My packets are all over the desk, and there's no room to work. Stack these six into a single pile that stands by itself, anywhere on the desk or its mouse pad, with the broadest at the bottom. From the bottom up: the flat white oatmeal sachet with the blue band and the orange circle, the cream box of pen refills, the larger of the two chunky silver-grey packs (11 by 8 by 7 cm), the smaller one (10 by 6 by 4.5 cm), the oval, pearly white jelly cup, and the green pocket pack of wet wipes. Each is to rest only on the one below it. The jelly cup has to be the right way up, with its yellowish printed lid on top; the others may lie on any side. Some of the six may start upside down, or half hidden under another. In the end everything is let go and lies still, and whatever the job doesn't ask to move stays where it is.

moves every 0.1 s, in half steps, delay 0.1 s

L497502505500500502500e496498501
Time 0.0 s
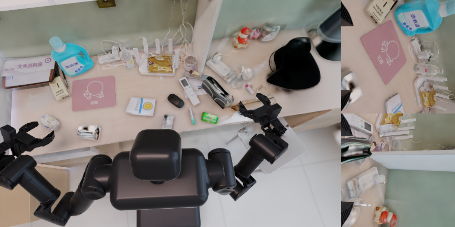C571 R593736355461527588591498541095e569763249 L351737319539556573588499453095e382744227

L490508518496500509500e487490505
L481516539490502518500e473478510
L473526558486504528500e461468518
L465534574484506537500e452458524
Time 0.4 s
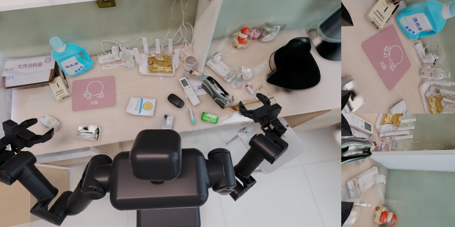C571 R593736355461527588591498541095e569763249 L348739325534562571588506453095e378741229

L461540586481508547500e446448531
L459546593477510556500e442438538
L458550599478514563500e443428547
L459552602479522569500e445420553
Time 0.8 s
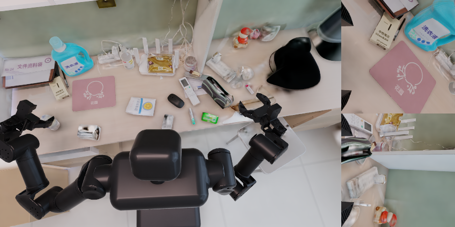C571 R593736355461527588591498541095e569763249 L337747346506580560576535445095e366728238

L462554600477526575500e450414561
L466554599478532579500e459412567
L475554595478540581500e468410573
L481554586478548579500e477410575
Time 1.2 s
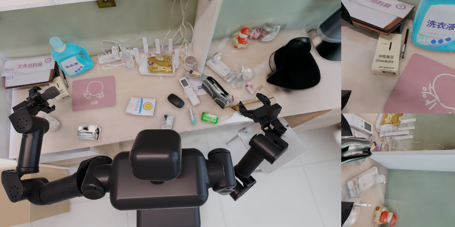C571 R593736355461527588591498541095e569763249 L330754365475581552541558429095e358713248

L489552577479554577500e486410575
L494552564478558573500e496414575
L501556549477562569500e506422575
L503558533474560562500e513426572
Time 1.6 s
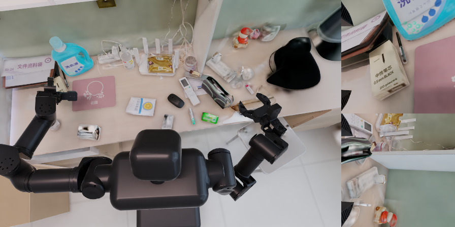C571 R593736355461527588591498541095e569763249 L329764383455566560469551420095e356693266

L498550518471558555500e519430570
L499544512473556549500e523440564
L493544496473550541500e524450557
L490540488472542533500e524458548
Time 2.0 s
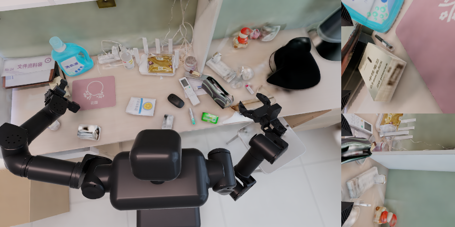C571 R593736355461527588591498541095e569763249 L330771387457561566430523433095e359682277

L487528487478532526500e522468538
L488520487484524519500e516478528
L492514488489514512500e511486517
L495506493495506505500e505494507
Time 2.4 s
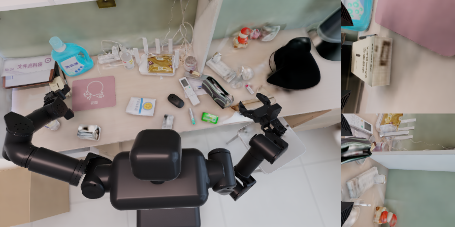C571 R593736355461527588591498541095e569763249 L329776385461564566415502448095e363676284

hold
hold
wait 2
L499504506
L500512510
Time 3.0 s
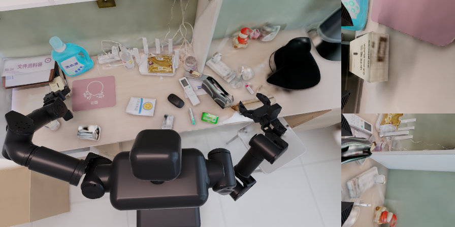C571 R593736355461527588591498541095e569763249 L328777385461564566414500450095e364676286

L500522510
L498528508
L496530507
L496530509
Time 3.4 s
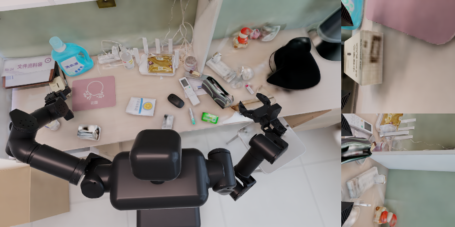C571 R593736355461527588591498541095e569763249 L328781386461564566413500450095e364678288

L496530509
L497522505
L500510502500498500475
L502502502500498500475
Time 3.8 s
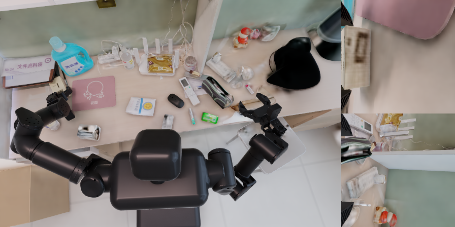C571 R593736355461527588591498541095e569763249 L327786388461564566414500450094e365682291

L502500502500498500478
L502502500500500500488
hold
hold
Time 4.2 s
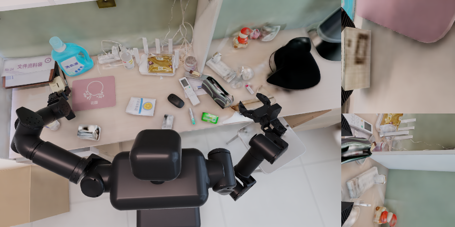C571 R593736355461527588591498541095e569763249 L327785388461564566414499449074e365682291

hold
L506496489500500500460
L511490480
L508490481500500500460
L506490483500500500460
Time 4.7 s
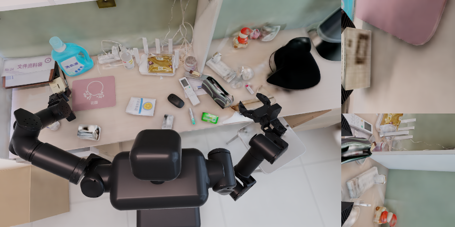C571 R593736355461527588591498541095e569763249 L328785385461564566414499449070e364681289

L506488481500500500460
L506488475500498500460
L506486475
L508486475
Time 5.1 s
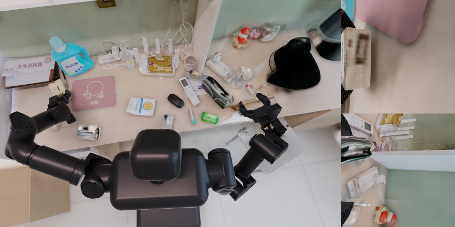C571 R593736355461527588591498541095e569763249 L330783381461565565414499449070e363678285

L508486475
L508486475
L505488477
L508466465
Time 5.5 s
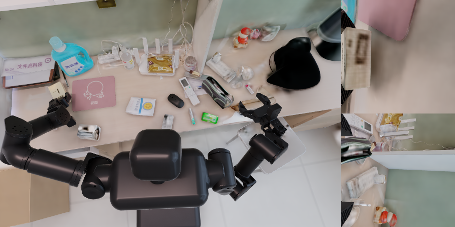C571 R593736355461527588591498541095e569763249 L331782376461565565414499449070e362674280

L511442451
L523416444502518500490
L533406442502534498490
L531404433502536500490
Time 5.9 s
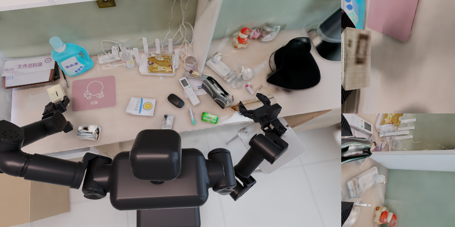C571 R593736355461527588591498541095e569763249 L336770366468565569410500457070e364662273

L531406433502536502490
L515444458502520502490
L499478485
hold
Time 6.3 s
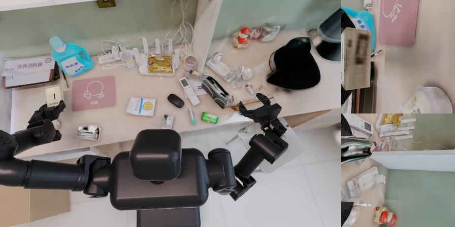C571 R593736355461527588591498541095e569763249 L341757356481565574403499476070e371647264

hold
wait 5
L504496509500506500490e501498504
L521484535503520507490e506496520
L548472570505540513490e515494544
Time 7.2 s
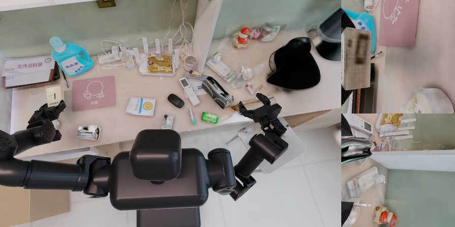C571 R593736355461527588591498541095e569763249 L343755358484564576402498481070e372647267

L589468597505558515490e522494566
L630476606502574517490e529498584
L676494602500590516490e534508598
L714520580497600514490e539522609
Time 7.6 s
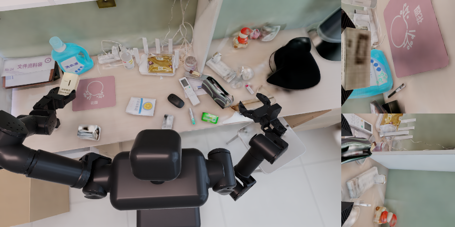C571 R593736355461527588591498541095e569763249 L368750378518561577406486532070e378647281

L738546542492606508490e543534614
L748566501487608505490e547548611
L738578462483604502490e547558604
L716578433482596498490e545566592
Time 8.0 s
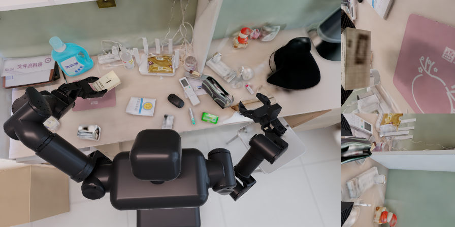C571 R593736355461527588591498541095e569763249 L417760379562568540456488589070e386655301

L680572417483586494490e542568579
L639560416485572493490e537564563
L597544431489552495490e527552545
L556526459493530496490e517532524
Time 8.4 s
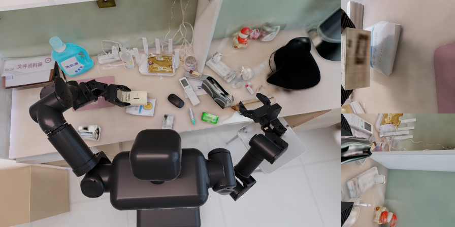C571 R593736355461527588591498541095e569763249 L446772363573568496506499600070e393665314

L524510485497512497490e506516510
L505504497
hold
hold
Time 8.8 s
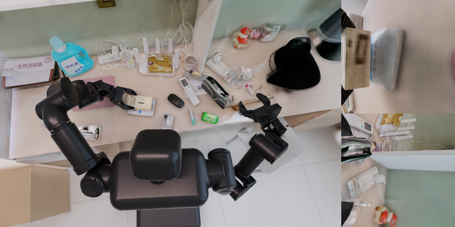C571 R593736355461527588591498541095e569763249 L449773361574567491512500599070e394668316

hold
L501510506498500498490
L499520512497500493490
L500518508
L499518504
L502520502
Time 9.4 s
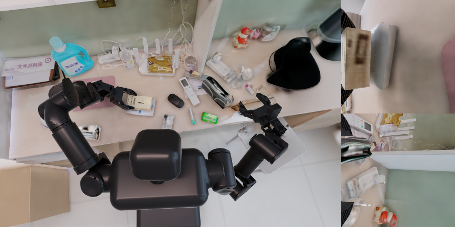C571 R593736355461527588591498541095e569763249 L449777362575565490512501599070e394673318

L502520500
L502514500
L502504500500500500526
L502502500500500500526
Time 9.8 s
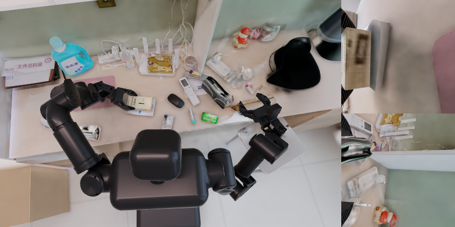C571 R593736355461527588591498541095e569763249 L449779362576565490512501599071e394675318

L502502500500500500523
L500502500500500500513
L500500500500500500505
hold
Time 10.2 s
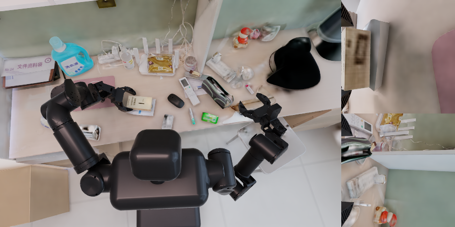C571 R593736355461527588591498541095e569763249 L449780362576565490512501599095e393675318

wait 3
L483464502
L466426505
L448406493503496505500
L439408470504496511500
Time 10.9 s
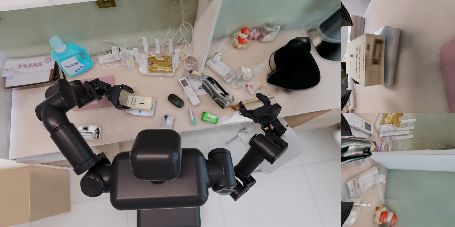C571 R593736355461527588591498541095e569763249 L445771362575565490512501599095e392670315

L460444475503498507500
L485478495
L499500496
hold
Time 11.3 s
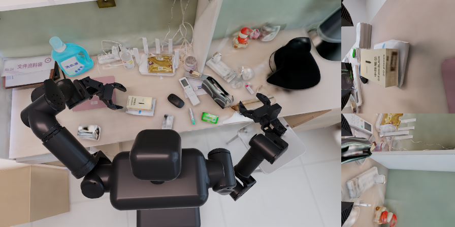C571 R593736355461527588591498541095e569763249 L439761359573568492511500599095e389659308

hold
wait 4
L482500498502500502500e495498495
L434500492505498507500e478494479
L374502476508494512500e456494458
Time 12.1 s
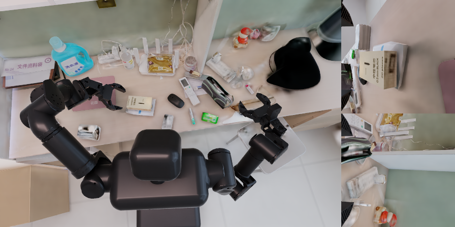C571 R593736355461527588591498541095e569763249 L436762358572569492511500599095e387659306

L330506452509492514500e440496438
L314514422507492514500e432502426
L320522395504494511500e432508419
L346528374498496508500e438516419
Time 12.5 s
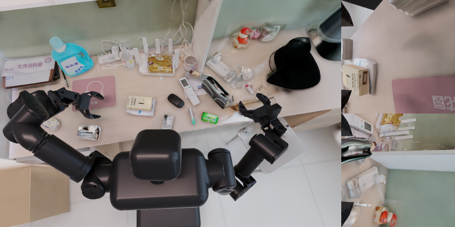C571 R593736355461527588591498541095e569763249 L404764345566575497509496600095e377659295

L381528371495496505500e449518425
L422524391493496503500e462516440
L458516431e479512465
L483506474e491506486
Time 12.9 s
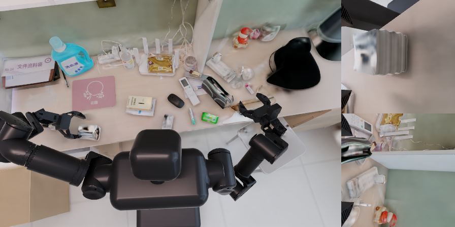C571 R593736355461527588591498541095e569763249 L383770321564577495507500600095e367662282

L494500499
L497498503
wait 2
L502510502
L506522501500500500500
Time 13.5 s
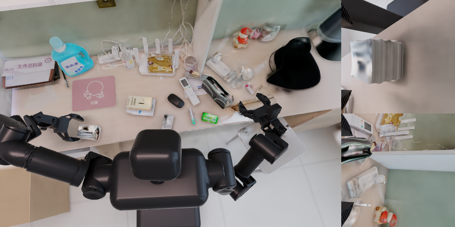C571 R593736355461527588591498541095e569763249 L381770319564577496507500600095e366663280

L508530502
L508530502
L506526501
L506526501
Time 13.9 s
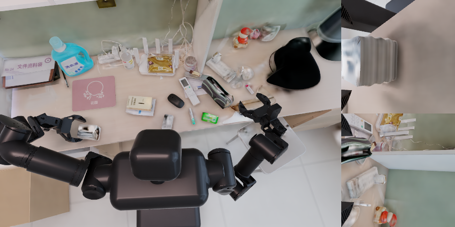C571 R593736355461527588591498541095e569763249 L382775319564577496507500600095e365666280

L508528502
L508530502
L508530502498500498500
L506526501
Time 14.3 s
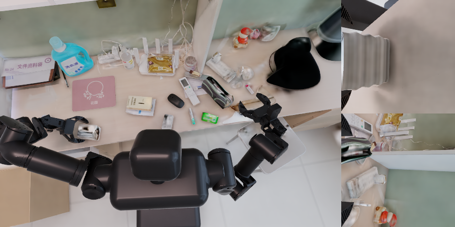C571 R593736355461527588591498541095e569763249 L384781319564577496507500600095e364670281

L504516501500500500476
L502504502500502500476
L502500502500500500479
L502500502500500500489
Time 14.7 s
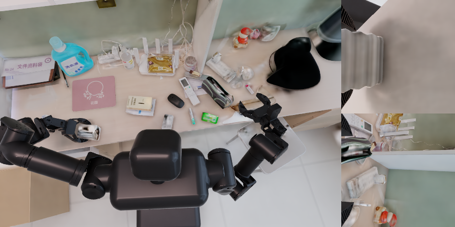C571 R593736355461527588591498541095e569763249 L384783319564576495508500600077e363672281

L500502500500500500495
L500502500500500500495
L500502500500500500495
L500466500500500500460
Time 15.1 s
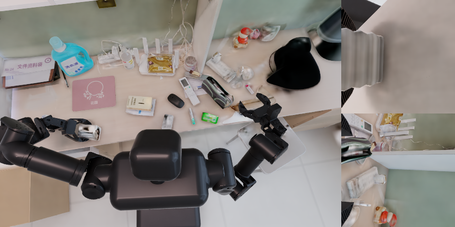C571 R593736355461527588591498541095e569763249 L385783319565576495507500600077e363671281

L500432500
L527408518510510494460
L552406532515520489460
L540444525510514492460
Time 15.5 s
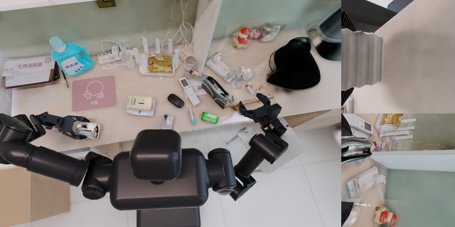C571 R593736355461527588591498541095e569763249 L389769321567574494514496599073e366664281

L515480514505504497460
hold
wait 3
L506494518502500500490e505496505
L525486561505498505490e519486527
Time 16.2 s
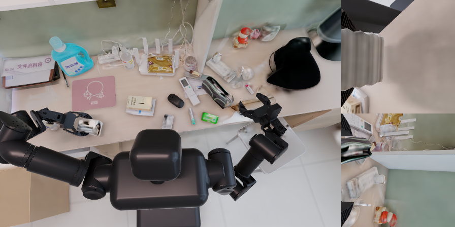C571 R593736355461527588591498541095e569763249 L391766324568573494515494599073e368661282

L559476613507496508490e541474554
L605470648507496506490e561470577
L650476648503498505490e576474591
L692488624498502502490e590482594
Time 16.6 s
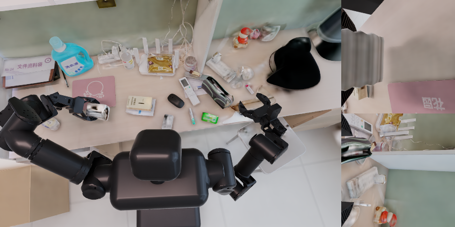C571 R593736355461527588591498541095e569763249 L409761351564577501510491599073e379657295

L717502585493506496490e595494591
L712514543487506493490e589506579
L678518509483506494490e573510559
L614514492488504497490e547508537
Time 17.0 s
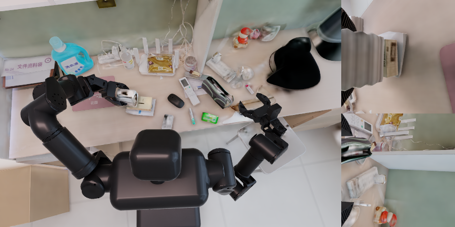C571 R593736355461527588591498541095e569763249 L444762363565576495511496599073e393655308

L551506493494504499490e521504515
L511502498
hold
hold
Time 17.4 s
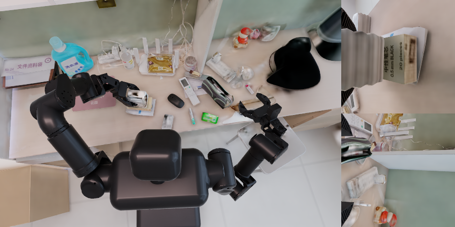C571 R593736355461527588591498541095e569763249 L454763362566575491513501599073e398656312

hold
L504510501
L504524501502500498490
L502526500
L500518498
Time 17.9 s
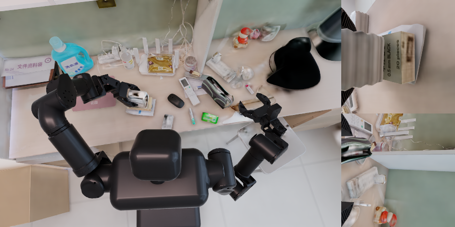C571 R593736355461527588591498541095e569763249 L455767362566574491513500599073e398658313

L500512502
L502506500500500500524
L502502500500500500524
L500500500500500500521
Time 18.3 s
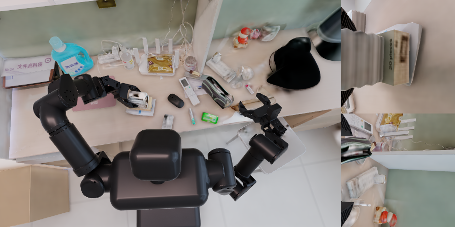C571 R593736355461527588591498541095e569763249 L455768362566574491513500599078e398659314

L500500500500500500512
hold
hold
hold
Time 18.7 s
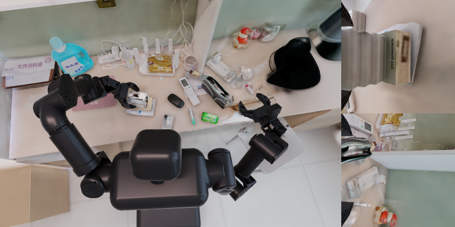C571 R593736355461527588591498541095e569763249 L455768362566574491513500599095e398659314

hold
L489474502
L479446504
L470432508
L470432506
L505424485503516503500
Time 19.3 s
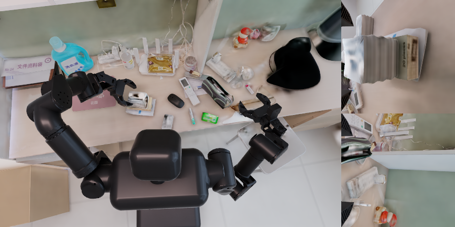C571 R593736355461527588591498541095e569763249 L450756363566574491514500599095e397653309

L542414466509532504500
L540444476507524504500
L514480493502508500500
L497502497
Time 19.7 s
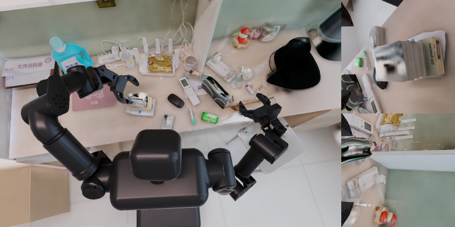C571 R593736355461527588591498541095e569763249 L456745359563576485527496596095e399646305

hold
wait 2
L503504495500502502500e504500501
L514514483499514504500e508504510
L528526465500530508500e516514522
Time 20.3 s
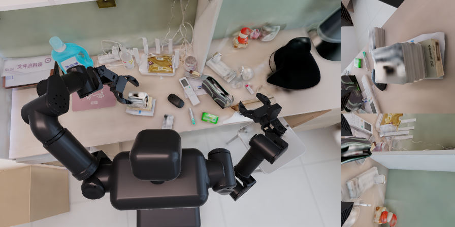C571 R593736355461527588591498541095e569763249 L456746358563576483529497596095e399647306

L541536452500544510500e524522532
L548544441499554512500e532530540
L551550435499564512500e539540547
L553554434502570511500e542548550
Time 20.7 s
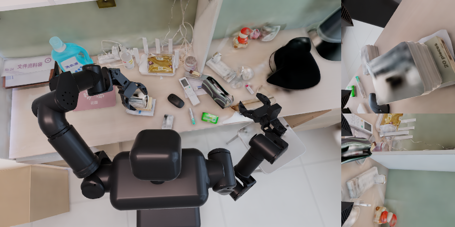C571 R593736355461527588591498541095e569763249 L464755346544581462563502577095e405653313

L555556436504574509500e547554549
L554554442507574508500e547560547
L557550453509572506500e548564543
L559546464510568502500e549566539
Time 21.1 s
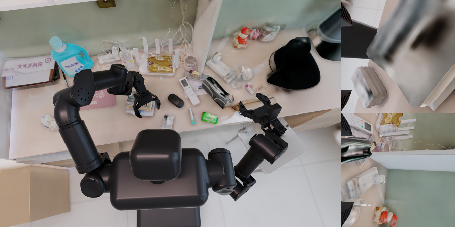C571 R593736355461527588591498541095e569763249 L472765336517585451591505541095e413662321

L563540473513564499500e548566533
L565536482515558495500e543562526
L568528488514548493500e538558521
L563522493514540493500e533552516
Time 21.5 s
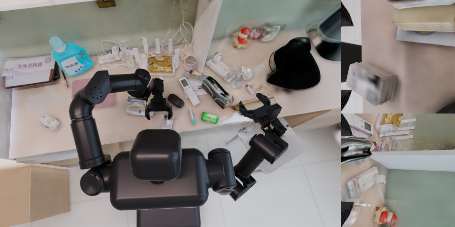C571 R593736355461527588591498541095e569763249 L484774331495591459600503494095e423675328

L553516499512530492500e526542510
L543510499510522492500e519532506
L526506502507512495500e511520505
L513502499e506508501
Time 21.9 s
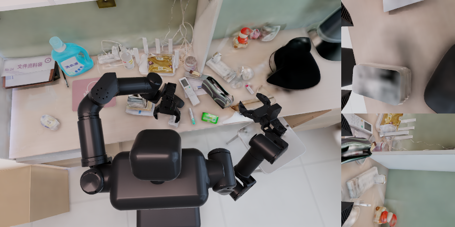C571 R593736355461527588591498541095e569763249 L492777331492594466598500479095e427682329

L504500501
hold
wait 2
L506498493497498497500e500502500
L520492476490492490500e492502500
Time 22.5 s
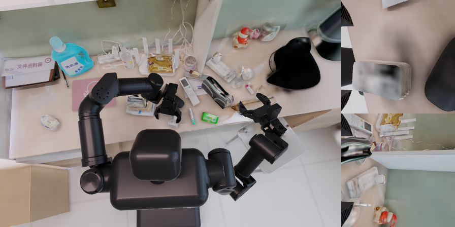C571 R593736355461527588591498541095e569763249 L493777331493594466598500478095e427683329

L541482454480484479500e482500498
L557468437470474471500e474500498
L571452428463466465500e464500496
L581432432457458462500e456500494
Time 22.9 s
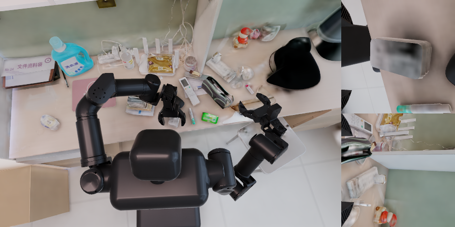C571 R593736355461527588591498541095e569763249 L503771321515586452598480494095e423683329

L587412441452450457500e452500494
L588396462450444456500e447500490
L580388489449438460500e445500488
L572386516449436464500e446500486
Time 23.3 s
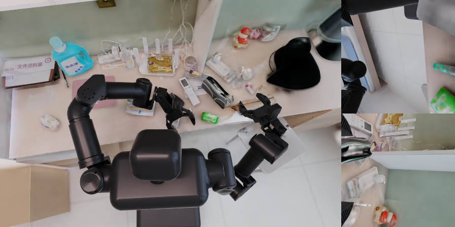C571 R593736355461527588591498541095e569763249 L523751312559555441581457541095e413683328

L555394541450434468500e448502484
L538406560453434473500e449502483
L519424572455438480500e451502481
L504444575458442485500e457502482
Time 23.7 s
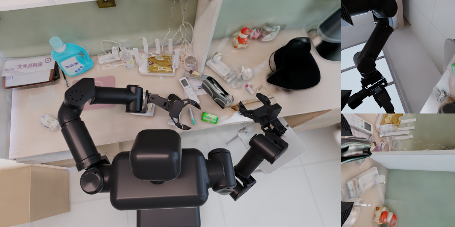C571 R593736355461527588591498541095e569763249 L534730322592520465540467586095e403683324

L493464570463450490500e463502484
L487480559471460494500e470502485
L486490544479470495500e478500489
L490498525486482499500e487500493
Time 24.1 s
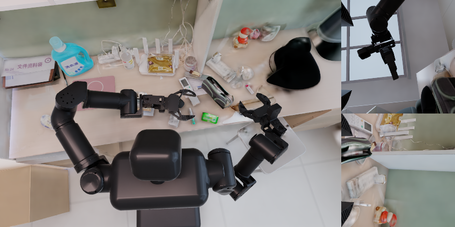C571 R593736355461527588591498541095e569763249 L533722337600507497503489599095e396684321

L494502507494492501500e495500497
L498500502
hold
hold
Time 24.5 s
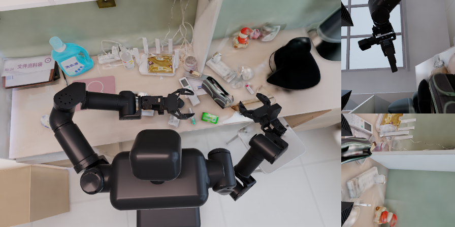C571 R593736355461527588591498541095e569763249 L532723338600508500500492600095e395684321

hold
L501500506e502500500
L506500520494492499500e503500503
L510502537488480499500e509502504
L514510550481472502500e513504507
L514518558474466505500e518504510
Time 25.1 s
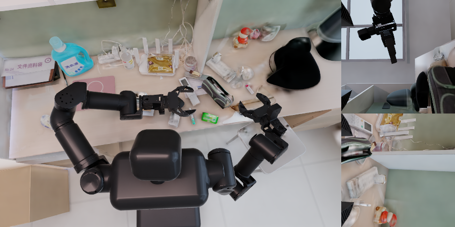C571 R593736355461527588591498541095e569763249 L533723344599508510490498599095e396684322

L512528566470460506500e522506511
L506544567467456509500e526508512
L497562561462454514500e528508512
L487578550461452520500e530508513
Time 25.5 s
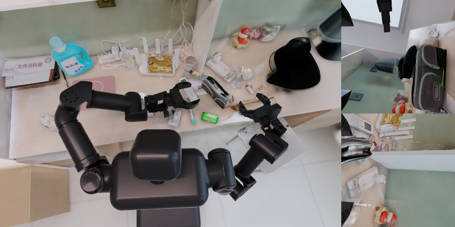C571 R593736355461527588591498541095e569763249 L534731359591519538459518589095e401685324

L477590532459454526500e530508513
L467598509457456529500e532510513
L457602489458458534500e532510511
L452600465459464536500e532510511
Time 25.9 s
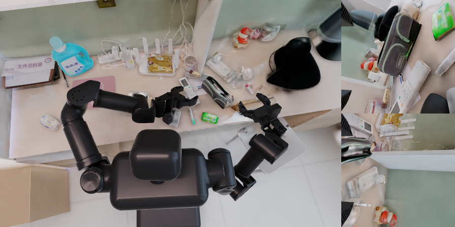C571 R593736355461527588591498541095e569763249 L526753366562554556423529557095e407687326

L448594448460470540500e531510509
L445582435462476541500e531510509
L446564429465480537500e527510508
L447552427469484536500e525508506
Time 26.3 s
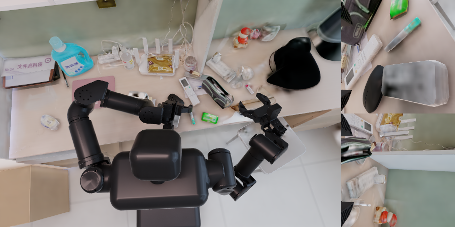C571 R593736355461527588591498541095e569763249 L515769355535580549408518535095e413688328

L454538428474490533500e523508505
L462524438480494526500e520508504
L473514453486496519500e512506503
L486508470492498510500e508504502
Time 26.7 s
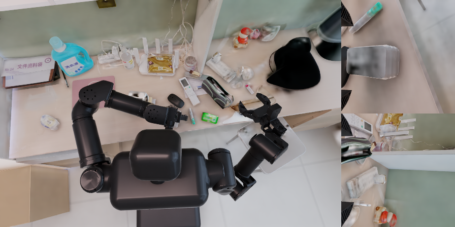C571 R593736355461527588591498541095e569763249 L505776342512593536403502526095e417689329

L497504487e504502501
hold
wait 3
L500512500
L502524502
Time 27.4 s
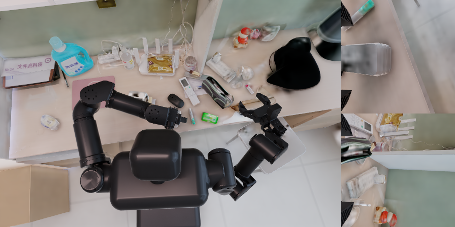C571 R593736355461527588591498541095e569763249 L504777340509594533403500526095e418690329

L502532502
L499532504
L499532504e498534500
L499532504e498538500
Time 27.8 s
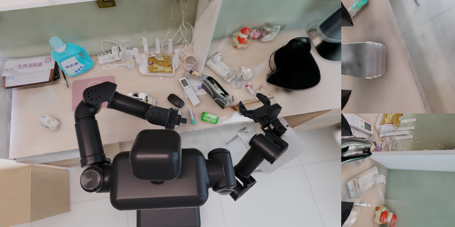C571 R593736355461527588591498541095e569763249 L504782340509594534403500526095e418693329

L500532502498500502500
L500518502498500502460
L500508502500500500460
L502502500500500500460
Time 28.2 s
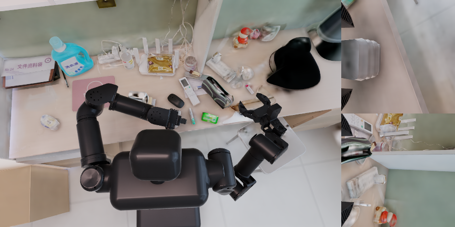C571 R593736355461527588591498541095e569763249 L504787341508594533403500526085e419697329

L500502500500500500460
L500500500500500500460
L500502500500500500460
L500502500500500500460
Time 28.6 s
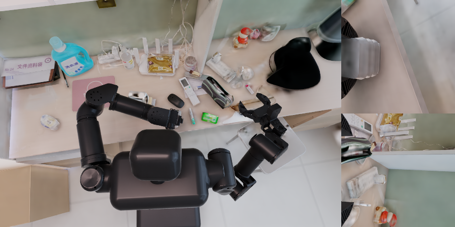C571 R593736355461527588591498541095e569763249 L504787341508594533403500526051e419697329

L500502500500500500460
L500502500500500500460
hold
L500466500
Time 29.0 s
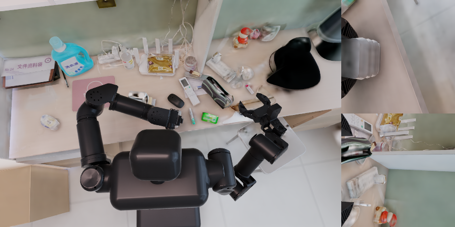C571 R593736355461527588591498541095e569763249 L504787341509594533403500526050e418696329

L500432500
L476406517502484498490e459472493
L446404531502468498490e441476487
L433406532500460498490
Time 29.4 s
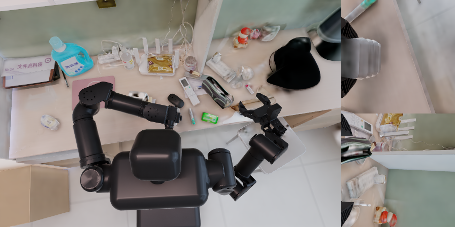C571 R593736355461527588591498541095e569763249 L498773343504594533401499514049e413692328

L436406531502460498490
L435404533502462498490
L435406533502462498490
L435404535502460498490
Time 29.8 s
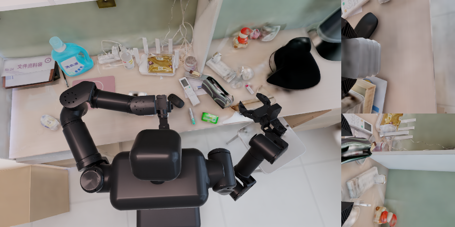C571 R593736355461527588591498541095e569763249 L485757348495595532401499489049e403686325

L433404532502460498490e461434471
L462440522503476497490e478446479
L489474514504494499490
hold
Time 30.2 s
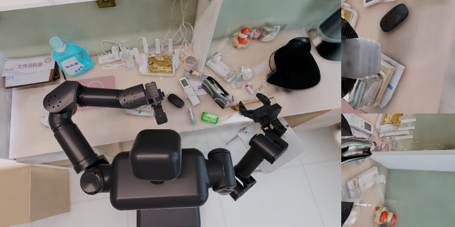C571 R593736355461527588591498541095e569763249 L475743353490594531405500469049e397678320

hold
hold
hold
L498506502498494500490e502490498
L485524503494478499490e509468496
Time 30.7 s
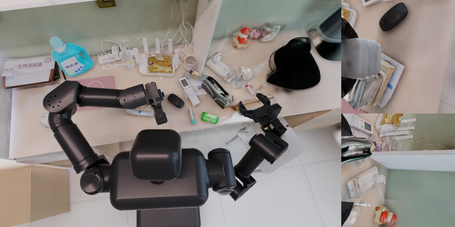C571 R593736355461527588591498541095e569763249 L475743353489594531405500468049e397676320

L458540515492456498490e515444489
L421544534495438503490e516426481
L388532553505428507490e518422475
L375514556514434511490e514432474
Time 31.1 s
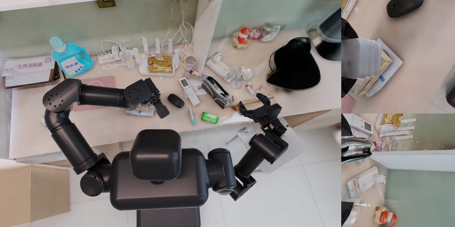C571 R593736355461527588591498541095e569763249 L465751356482596521421499438049e399667318

L403500542514456511490e509454479
L455496519507482506490e504480491
L490498506
hold
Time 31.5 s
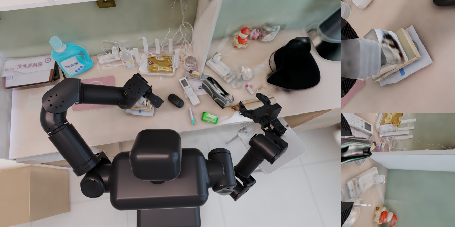C571 R593736355461527588591498541095e569763249 L450752363471593521440500420049e401659315

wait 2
L500512500
L500524498
L501522496
L501514496
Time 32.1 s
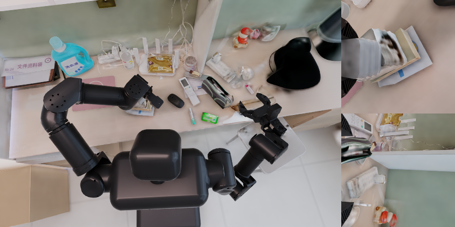C571 R593736355461527588591498541095e569763249 L450754363471593522440500420049e402659316

L502510498
L500508498500502500538
L500504498500502500538
L500502498500500500534
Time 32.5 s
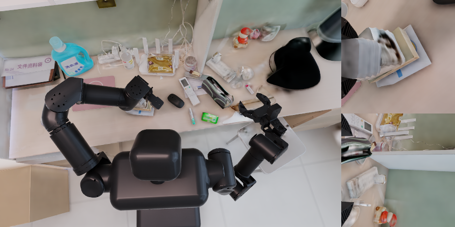C571 R593736355461527588591498541095e569763249 L450756363471593522440500420059e402660316

L500502500500500500518
L500502500500500500507
hold
hold
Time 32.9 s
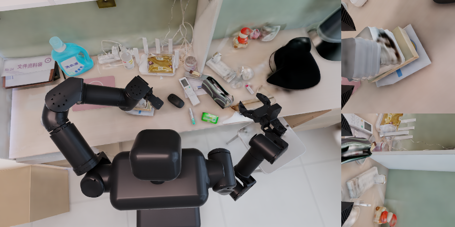C571 R593736355461527588591498541095e569763249 L450756363471593522440500420085e402660316

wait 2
L507460495500500500510
L515420489500500500510
L484398490499496496509
L447402488496490491505
L458442495486526499500
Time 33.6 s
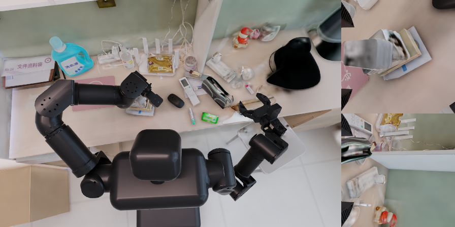C571 R593736355461527588591498541095e569763249 L448742360472594519441499419093e398655311

L486480499489538506500
L492500500485554511500
L496498501488544508500
L493498503483554511500
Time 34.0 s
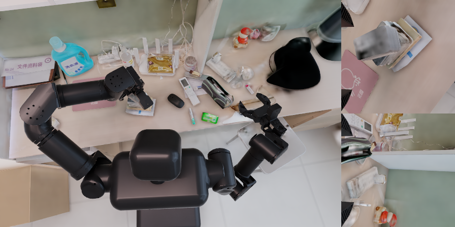C571 R593736355461527588591498541095e569763249 L445737360475595518418489443094e391654306

L496498501488544510500
L495500503485556511500
L498500502488544510500
L499498504483558513500
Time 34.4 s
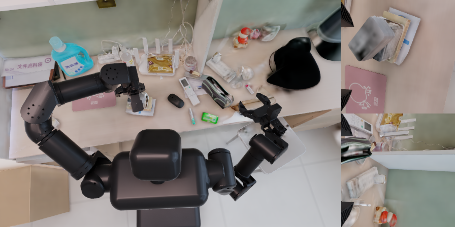C571 R593736355461527588591498541095e569763249 L445738359474595518405478478094e392656307

L501498504478580516500
L499498506483560511500
L501498504483562511500
L502498502476586515500
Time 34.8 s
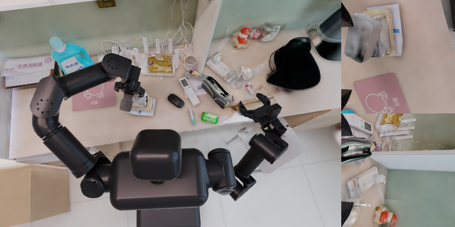C571 R593736355461527588591498541095e569763249 L444737359474595518409469529094e397658312

L503500503483556511500
L503500505496514501500
hold
hold
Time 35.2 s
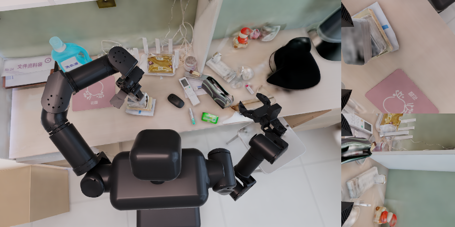C571 R593736355461527588591498541095e569763249 L445737360474595518421469553094e401660316

hold
hold
L486502507498492498500e492502498
L440514524498470491500e468510489
L372532541494438482500e434522473
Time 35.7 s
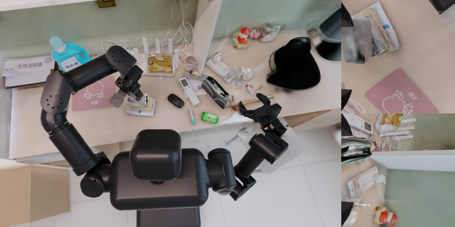C571 R593736355461527588591498541095e569763249 L441738361476596515416472547094e397661314

L304548551495410476500e409534457
L247566541496390472500e394546442
L203586508498380473500e390556424
L307558492499426487500e433536450
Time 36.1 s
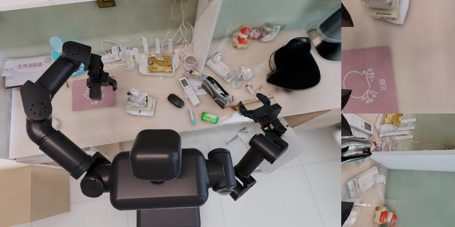C571 R593736355461527588591498541095e569763249 L395751369491600499403492479094e380669304

L299566462502426490500e439542443
L252588427505408487500e427556421
L293574426499430494500e444546438
L328572407500440498500e460542442
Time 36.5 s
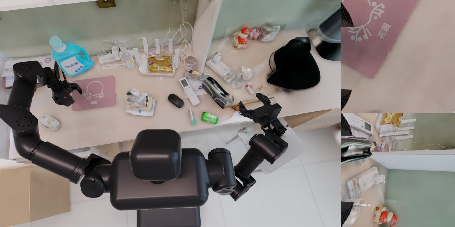C571 R593736355461527588591498541095e569763249 L358764360499600498423498437094e367678292

L322576387505432497500e458546431
L304588350498430502500e459554425
L389552402500460502500e479532456
L457518462502484500500e492512482
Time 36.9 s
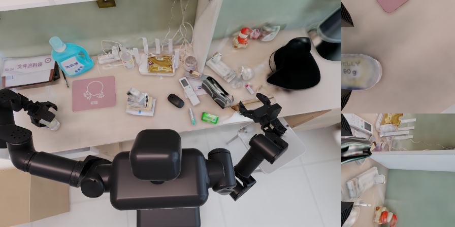C571 R593736355461527588591498541095e569763249 L325778338500600499454500411094e360686281

L490502492
hold
hold
hold
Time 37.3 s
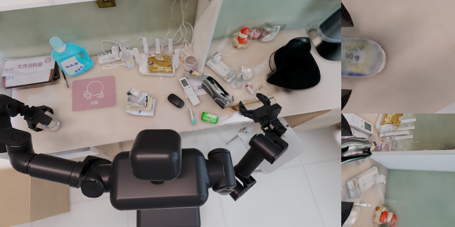C571 R593736355461527588591498541095e569763249 L322780335500600500458500409094e359687279

L502510502
L501522504
L498532500
L497532497
L498532498
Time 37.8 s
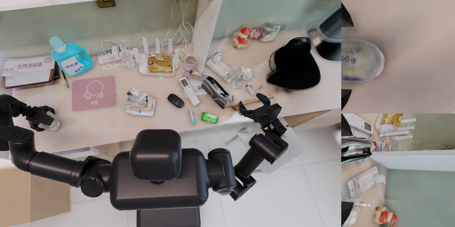C571 R593736355461527588591498541095e569763249 L322784336501600501458501409094e360688281

L498528498498500502500
L498516498498500502460
L498506498498500502460
L500500500500498500460
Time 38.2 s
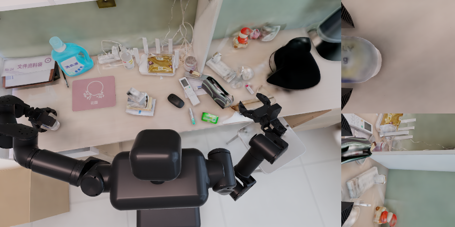C571 R593736355461527588591498541095e569763249 L322788336500600500458500409084e361690284

L500500500500498500460
L502502500500500500460
L502504498500500500460
L502502498500500500460
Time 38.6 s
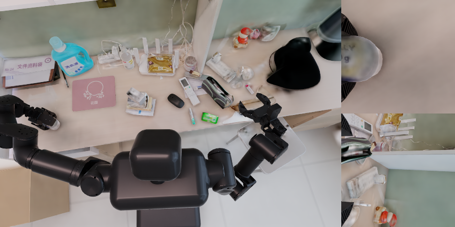C571 R593736355461527588591498541095e569763249 L322788336499600500459500409059e360690283

L500502498500500500460
L501468496
L501432496
L526408520502506498490
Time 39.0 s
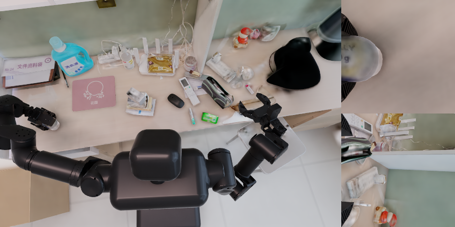C571 R593736355461527588591498541095e569763249 L322784335499600498458498409059e360688281

L557406537504512499490
L545442530504508499490
L519476516504504499490
hold
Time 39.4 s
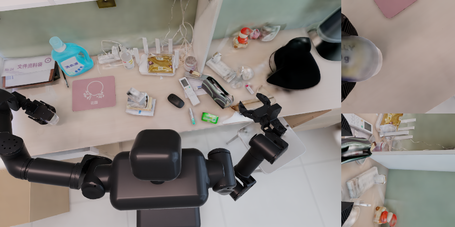C571 R593736355461527588591498541095e569763249 L329771339500600500454500411059e358684274

hold
hold
hold
hold
hold
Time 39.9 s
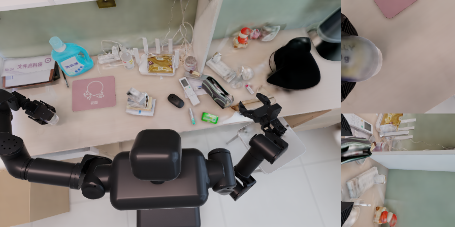C571 R593736355461527588591498541095e569763249 L329770339499600500454499411059e359682275

hold
L512490519502502498490e503494507
L548460572510506500490e511474523
L605420638520514500490e524446542
L675386680525522497490e540424560
L739372680524526495490e556410570
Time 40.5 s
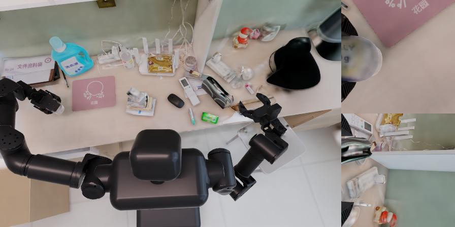C571 R593736355461527588591498541095e569763249 L343760357500600508449507414059e361677280

L662422601513518497490e540444544
L689432570507522497490e550440544
L759432559503522497490e576422556
L711444538502524498490e560438542
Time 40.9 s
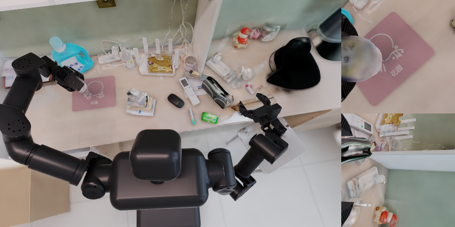C571 R593736355461527588591498541095e569763249 L383743380504598517439516422059e371663290

L694472494498522502490e564446533
L724494459489518506490e588436538
L760504418483526511490e611428543
L688526400482520515490e596446527
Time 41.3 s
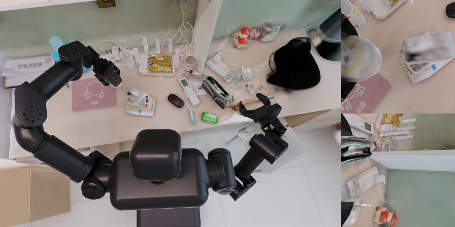C571 R593736355461527588591498541095e569763249 L429737378505599512428512432059e388650299

L621532406485514513490e574462516
L567520437492508510490e545478508
L526508475e518492502
L510500494
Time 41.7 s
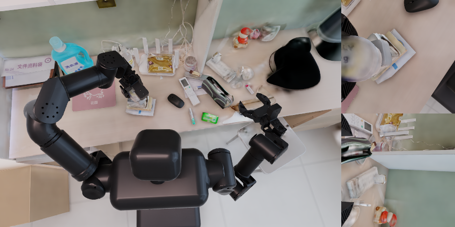C571 R593736355461527588591498541095e569763249 L451742362497600504422500437059e401643303

hold
hold
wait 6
L500512500
L502524500500500498490
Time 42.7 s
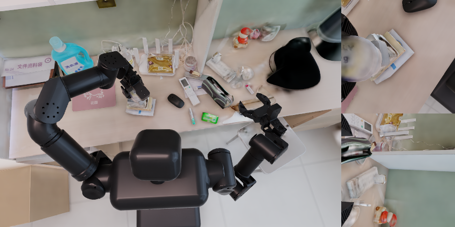C571 R593736355461527588591498541095e569763249 L452742362497600504422500437059e402643303

L500528498
L498522498
L498516500
L498510500500500500537
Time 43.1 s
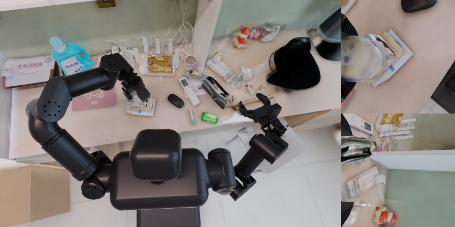C571 R593736355461527588591498541095e569763249 L452745362498600504422501437059e402644304

L496508499498500500537
L496506499498500500533
L496504501500500500519
L496502499500500500506
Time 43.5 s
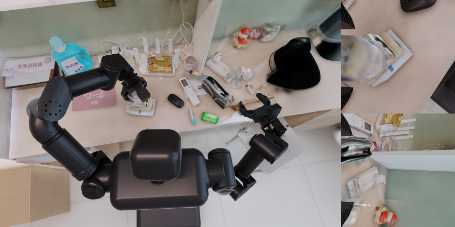C571 R593736355461527588591498541095e569763249 L453746362498600503422501438091e402644305

L496502499
hold
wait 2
L500464500
L500428498
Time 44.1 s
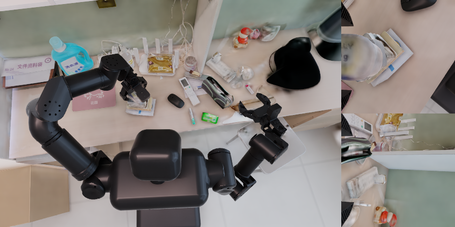C571 R593736355461527588591498541095e569763249 L452746362498600503422500438095e400644303

L477406493504486491500
L451406481504472480500
L432408473503466478500
L433408471503466478500
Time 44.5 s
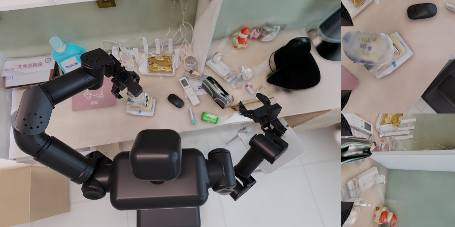C571 R593736355461527588591498541095e569763249 L445729359506600504431507428095e391641292

L435408471503466478500
L435408471503468476500
L435408471505468477500
L433406471505466479500
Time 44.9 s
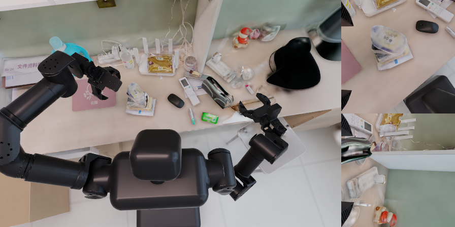C571 R593736355461527588591498541095e569763249 L430709352522597509454518413095e375645272

L435406471505466479500
L435406471505466477500
L461442483503480484500
L489478495503494495500
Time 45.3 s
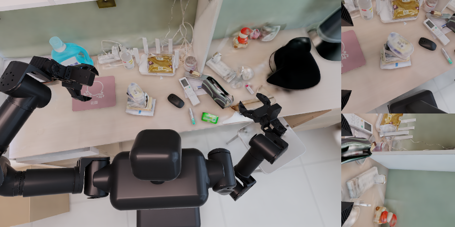C571 R593736355461527588591498541095e569763249 L419694347531594516475524406095e368651259

hold
hold
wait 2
R497498503e504498501
R490492510501496494500e516494501
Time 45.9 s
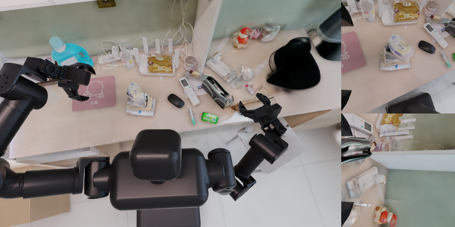C571 R593736355461527588591498541095e570763249 L418693347532593517476525406095e367652257

R479484520501488488500e534486501
R465478527501482484500e553478503
R453476535500480480500e565470504
R438482538499476477500e574460506
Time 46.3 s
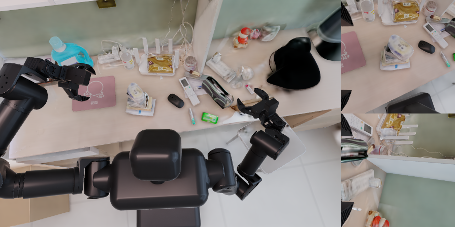C571 R587732361455530584586488550095e579758250 L418693347532593517477525406095e367652257

R424486539497470475500e584450508
R415498534493468474500e587438513
R408512529492466472500e589426515
R400530517490464473500e586416519
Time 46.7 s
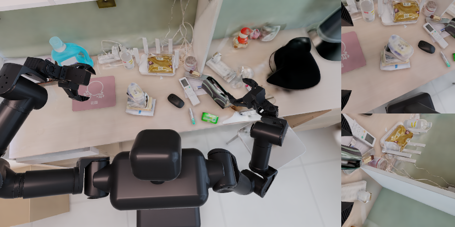C571 R572729367446539574572477565095e594748252 L418693347532593517477525406095e367652257

R401548505483466474500e583406524
R405566493479468473500e575396531
R414580481477468472500e566390535
R430596466473472474500e555386539
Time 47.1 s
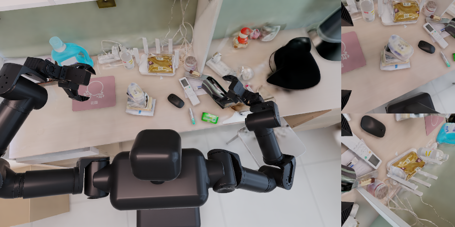C571 R553738368439557556550473582095e610729257 L418693347532593517477525406095e367652257

R450604456471478473500e542384540
R469606446471482473500e532384542
R487606440471486475500e519388543
R506602438471490475500e509394545
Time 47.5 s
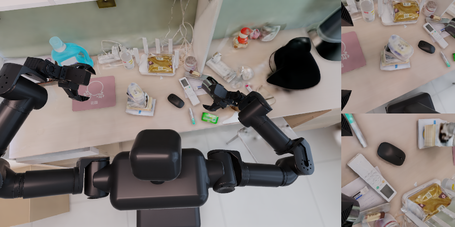C571 R543757360444576534533482593095e618706266 L418693347532593517477525406095e367652257

R522594437473494476500e500402545
R531582441475496476500e493412541
R540566447478500477500e487420538
R540552456482500480500e484434535
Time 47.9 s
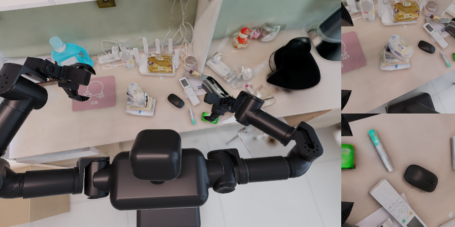C571 R547775348457588518527494596095e618687274 L418693347532593517477525406095e367652257

R537542461485502484500e486448526
R530530474490502488500e487462520
R520518484495502493500e494478511
R508508492e497492503
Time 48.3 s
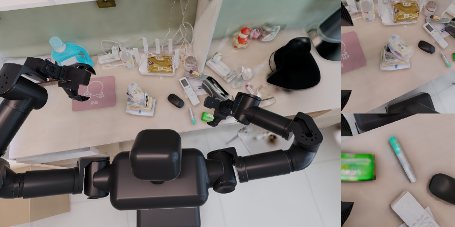C571 R553782342466594510528500596095e616677279 L418693347532593517477525406095e367652257

R503502497
hold
hold
hold
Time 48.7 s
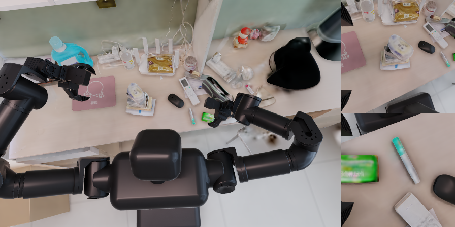C571 R554783341467594510528500596095e615677279 L418693347532593517477525406095e367652257

R502512500498498498492
R504522499498498498492
R502526498498500500493
R498524500
R498514502500500500460
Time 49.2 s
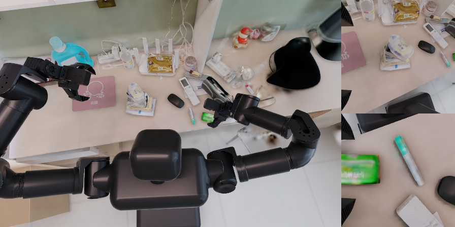C571 R554786341467594509528500596087e615677281 L418693347532593517477525406095e367652257

R500504500500500500460
R502500500500500500460
R502500502500500500460
R500500500500500500460
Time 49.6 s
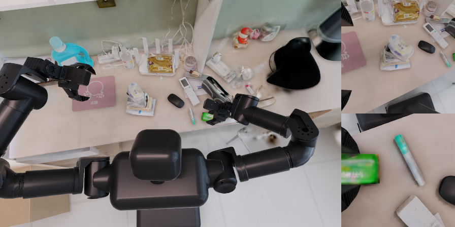C571 R554787341467594509528500596047e615678282 L418693347532593517477525406095e367652257

R500502498500500500460
R502502498500500500460
R500502498500500500460
R500466498
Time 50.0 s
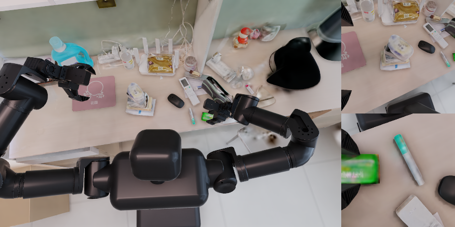C571 R554787341467594509528500596045e615677281 L418693347532593517477525406095e367652257

R500430500
R496396509504516501490
R498384510504532499490
R496378509504538499490
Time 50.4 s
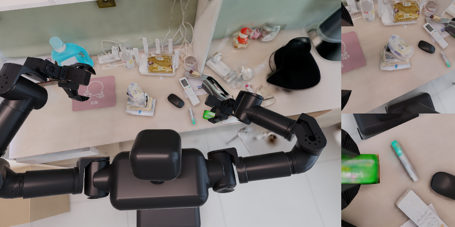C571 R555774340469594510536502593045e615673276 L418693347532593517477525406095e367652257

R497374512504538499490
R499374514506536499490
R501374515506538499490
R503374513506538499490
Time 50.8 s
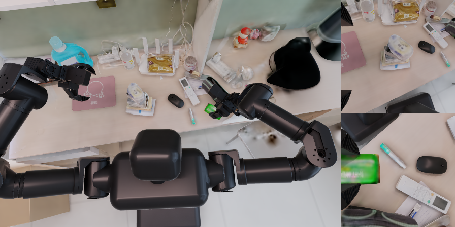C571 R554750339473594518561503579045e613664269 L418693347532593517477525406095e367652257

R505374515507538497490
R505376513505540497490
R506378511505540497490
R506424511505522497490
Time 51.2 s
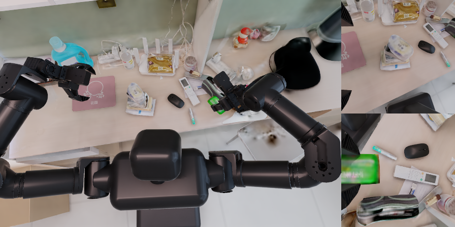C571 R554726340479594525581502559045e605647263 L418693347532593517477525406095e367652257

R506472510504506499490
hold
hold
hold
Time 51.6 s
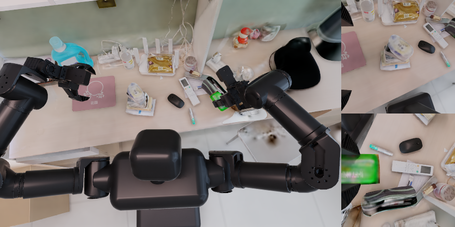C571 R555720341482594528584500554045e600641260 L418693347532593517477525406095e367652257

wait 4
R499498506500500498490e495494505
R498492518503502495490e487486513
R496486536506504489490e478478526
R490480555509502486490e469472540
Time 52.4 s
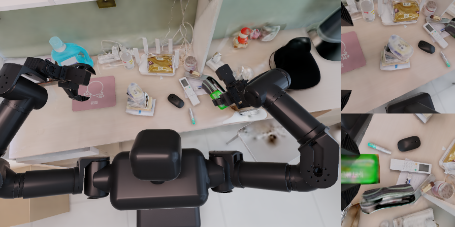C571 R555718345485594531585496552045e597639263 L418693347532593517477525406095e367652257

R479476569512502482490e457468556
R460476581513500480490e448466570
R436480588513496480490e438470587
R408488590514494483490e431480599
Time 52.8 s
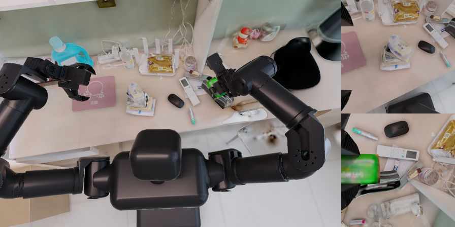C571 R549714358497592539584482551045e590634273 L418693347532593517477525406095e367652257

R379500584513492488490e425492606
R351514574508488492490e419508615
R327528558505486497490e414524620
R307542537501486504490e413540616
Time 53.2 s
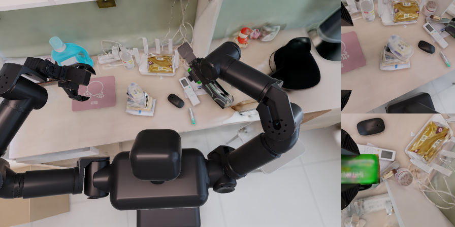C571 R520714376502588547579470553045e572634296 L418693347532593517477525406095e367652257

R301550511498486510490e414556610
R300554487493488515490e418568601
R308552468486492517490e421576589
R326546453482494518490e426580576
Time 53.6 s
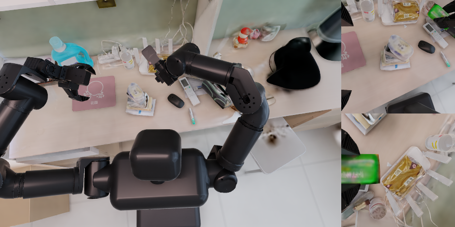C571 R487722377493589545577476559045e558644314 L418693347532593517477525406095e367652257

R348538448481498520490e436578560
R373530445482500518490e447572546
R399524449482500515490e456562533
R427516459483500511490e466548523
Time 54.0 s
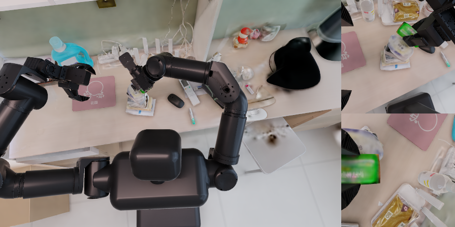C571 R459729368482592535579493561045e546657326 L418693347532593517477525406095e367652257

R457508474490500508490e481530512
R482504490e493512505
R495502495
R499502496
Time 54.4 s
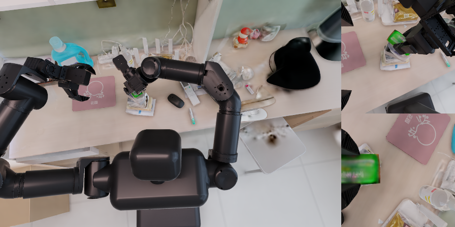C571 R451730364477593529579500561045e542663328 L418693347532593517477525406095e367652257

R497502495
R498502498
hold
R498512498
R498524498498500500490
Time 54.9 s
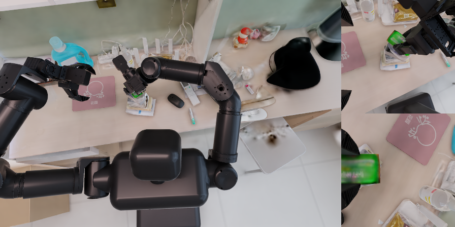C571 R451731364477593530579500561045e542663328 L418693347532593517477525406095e367652257

R499526496
R498522498e499530512
R498516498e499532512
R497508495498498500536
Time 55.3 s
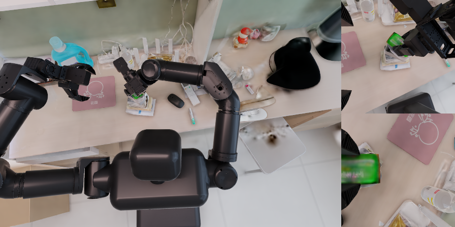C571 R451735363478593529579500561045e542666330 L418693347532593517477525406095e367652257

R500500498498500500536
R500498500500500500532
R498500500500500500517
R498500500500500500505
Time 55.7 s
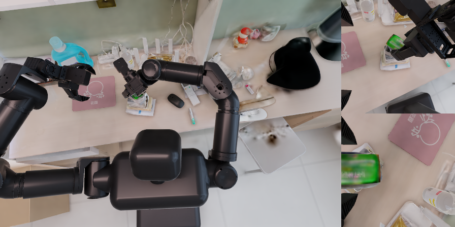C571 R451736363478593528579500562077e542668330 L418693347532593517477525406095e367652257

hold
hold
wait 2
R503482497500500500514
R504466493500500500514
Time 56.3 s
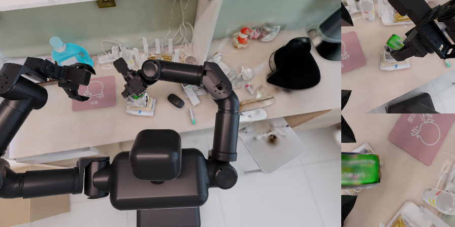C571 R451735363478593528579500562081e544668330 L418693347532593517477525406095e367652257

R522434476516504510512
R538414457529508517506e601480486
R546406439535504518500e607482479
R542410431535502520500
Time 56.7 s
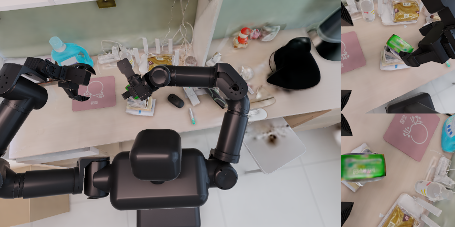C571 R457720356472586543582498557095e555664328 L418693347532593517477525406095e367652257

R527446459520502513500
R508480481507498504500
hold
hold
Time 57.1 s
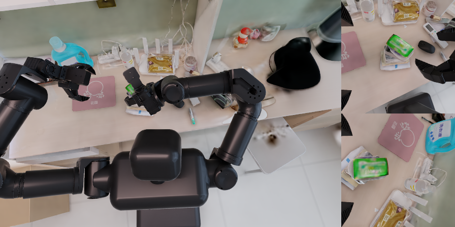C571 R460713351467580551582498557095e564662325 L418693347532593517477525406095e367652257

hold
hold
hold
hold
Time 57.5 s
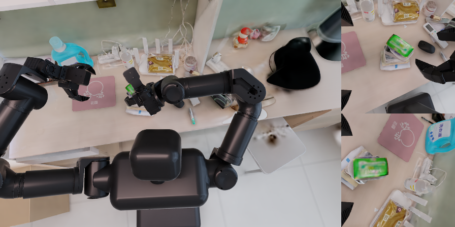C571 R460713351467580551582497557095e564662325 L418693347532593517477525406095e367652257

hold
hold
hold
hold
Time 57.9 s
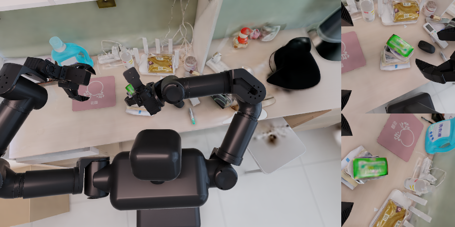C571 R460713351467579551582497557095e564662325 L418693347532593517477525406095e367652257

hold
hold
hold
hold
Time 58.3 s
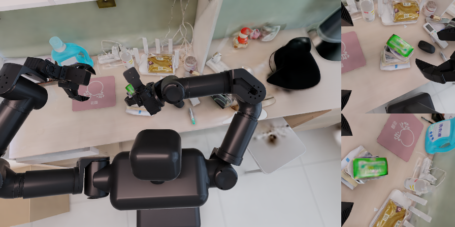C571 R460713351467579551582497557095e564662325 L418693347532593517477525406095e367652257

done
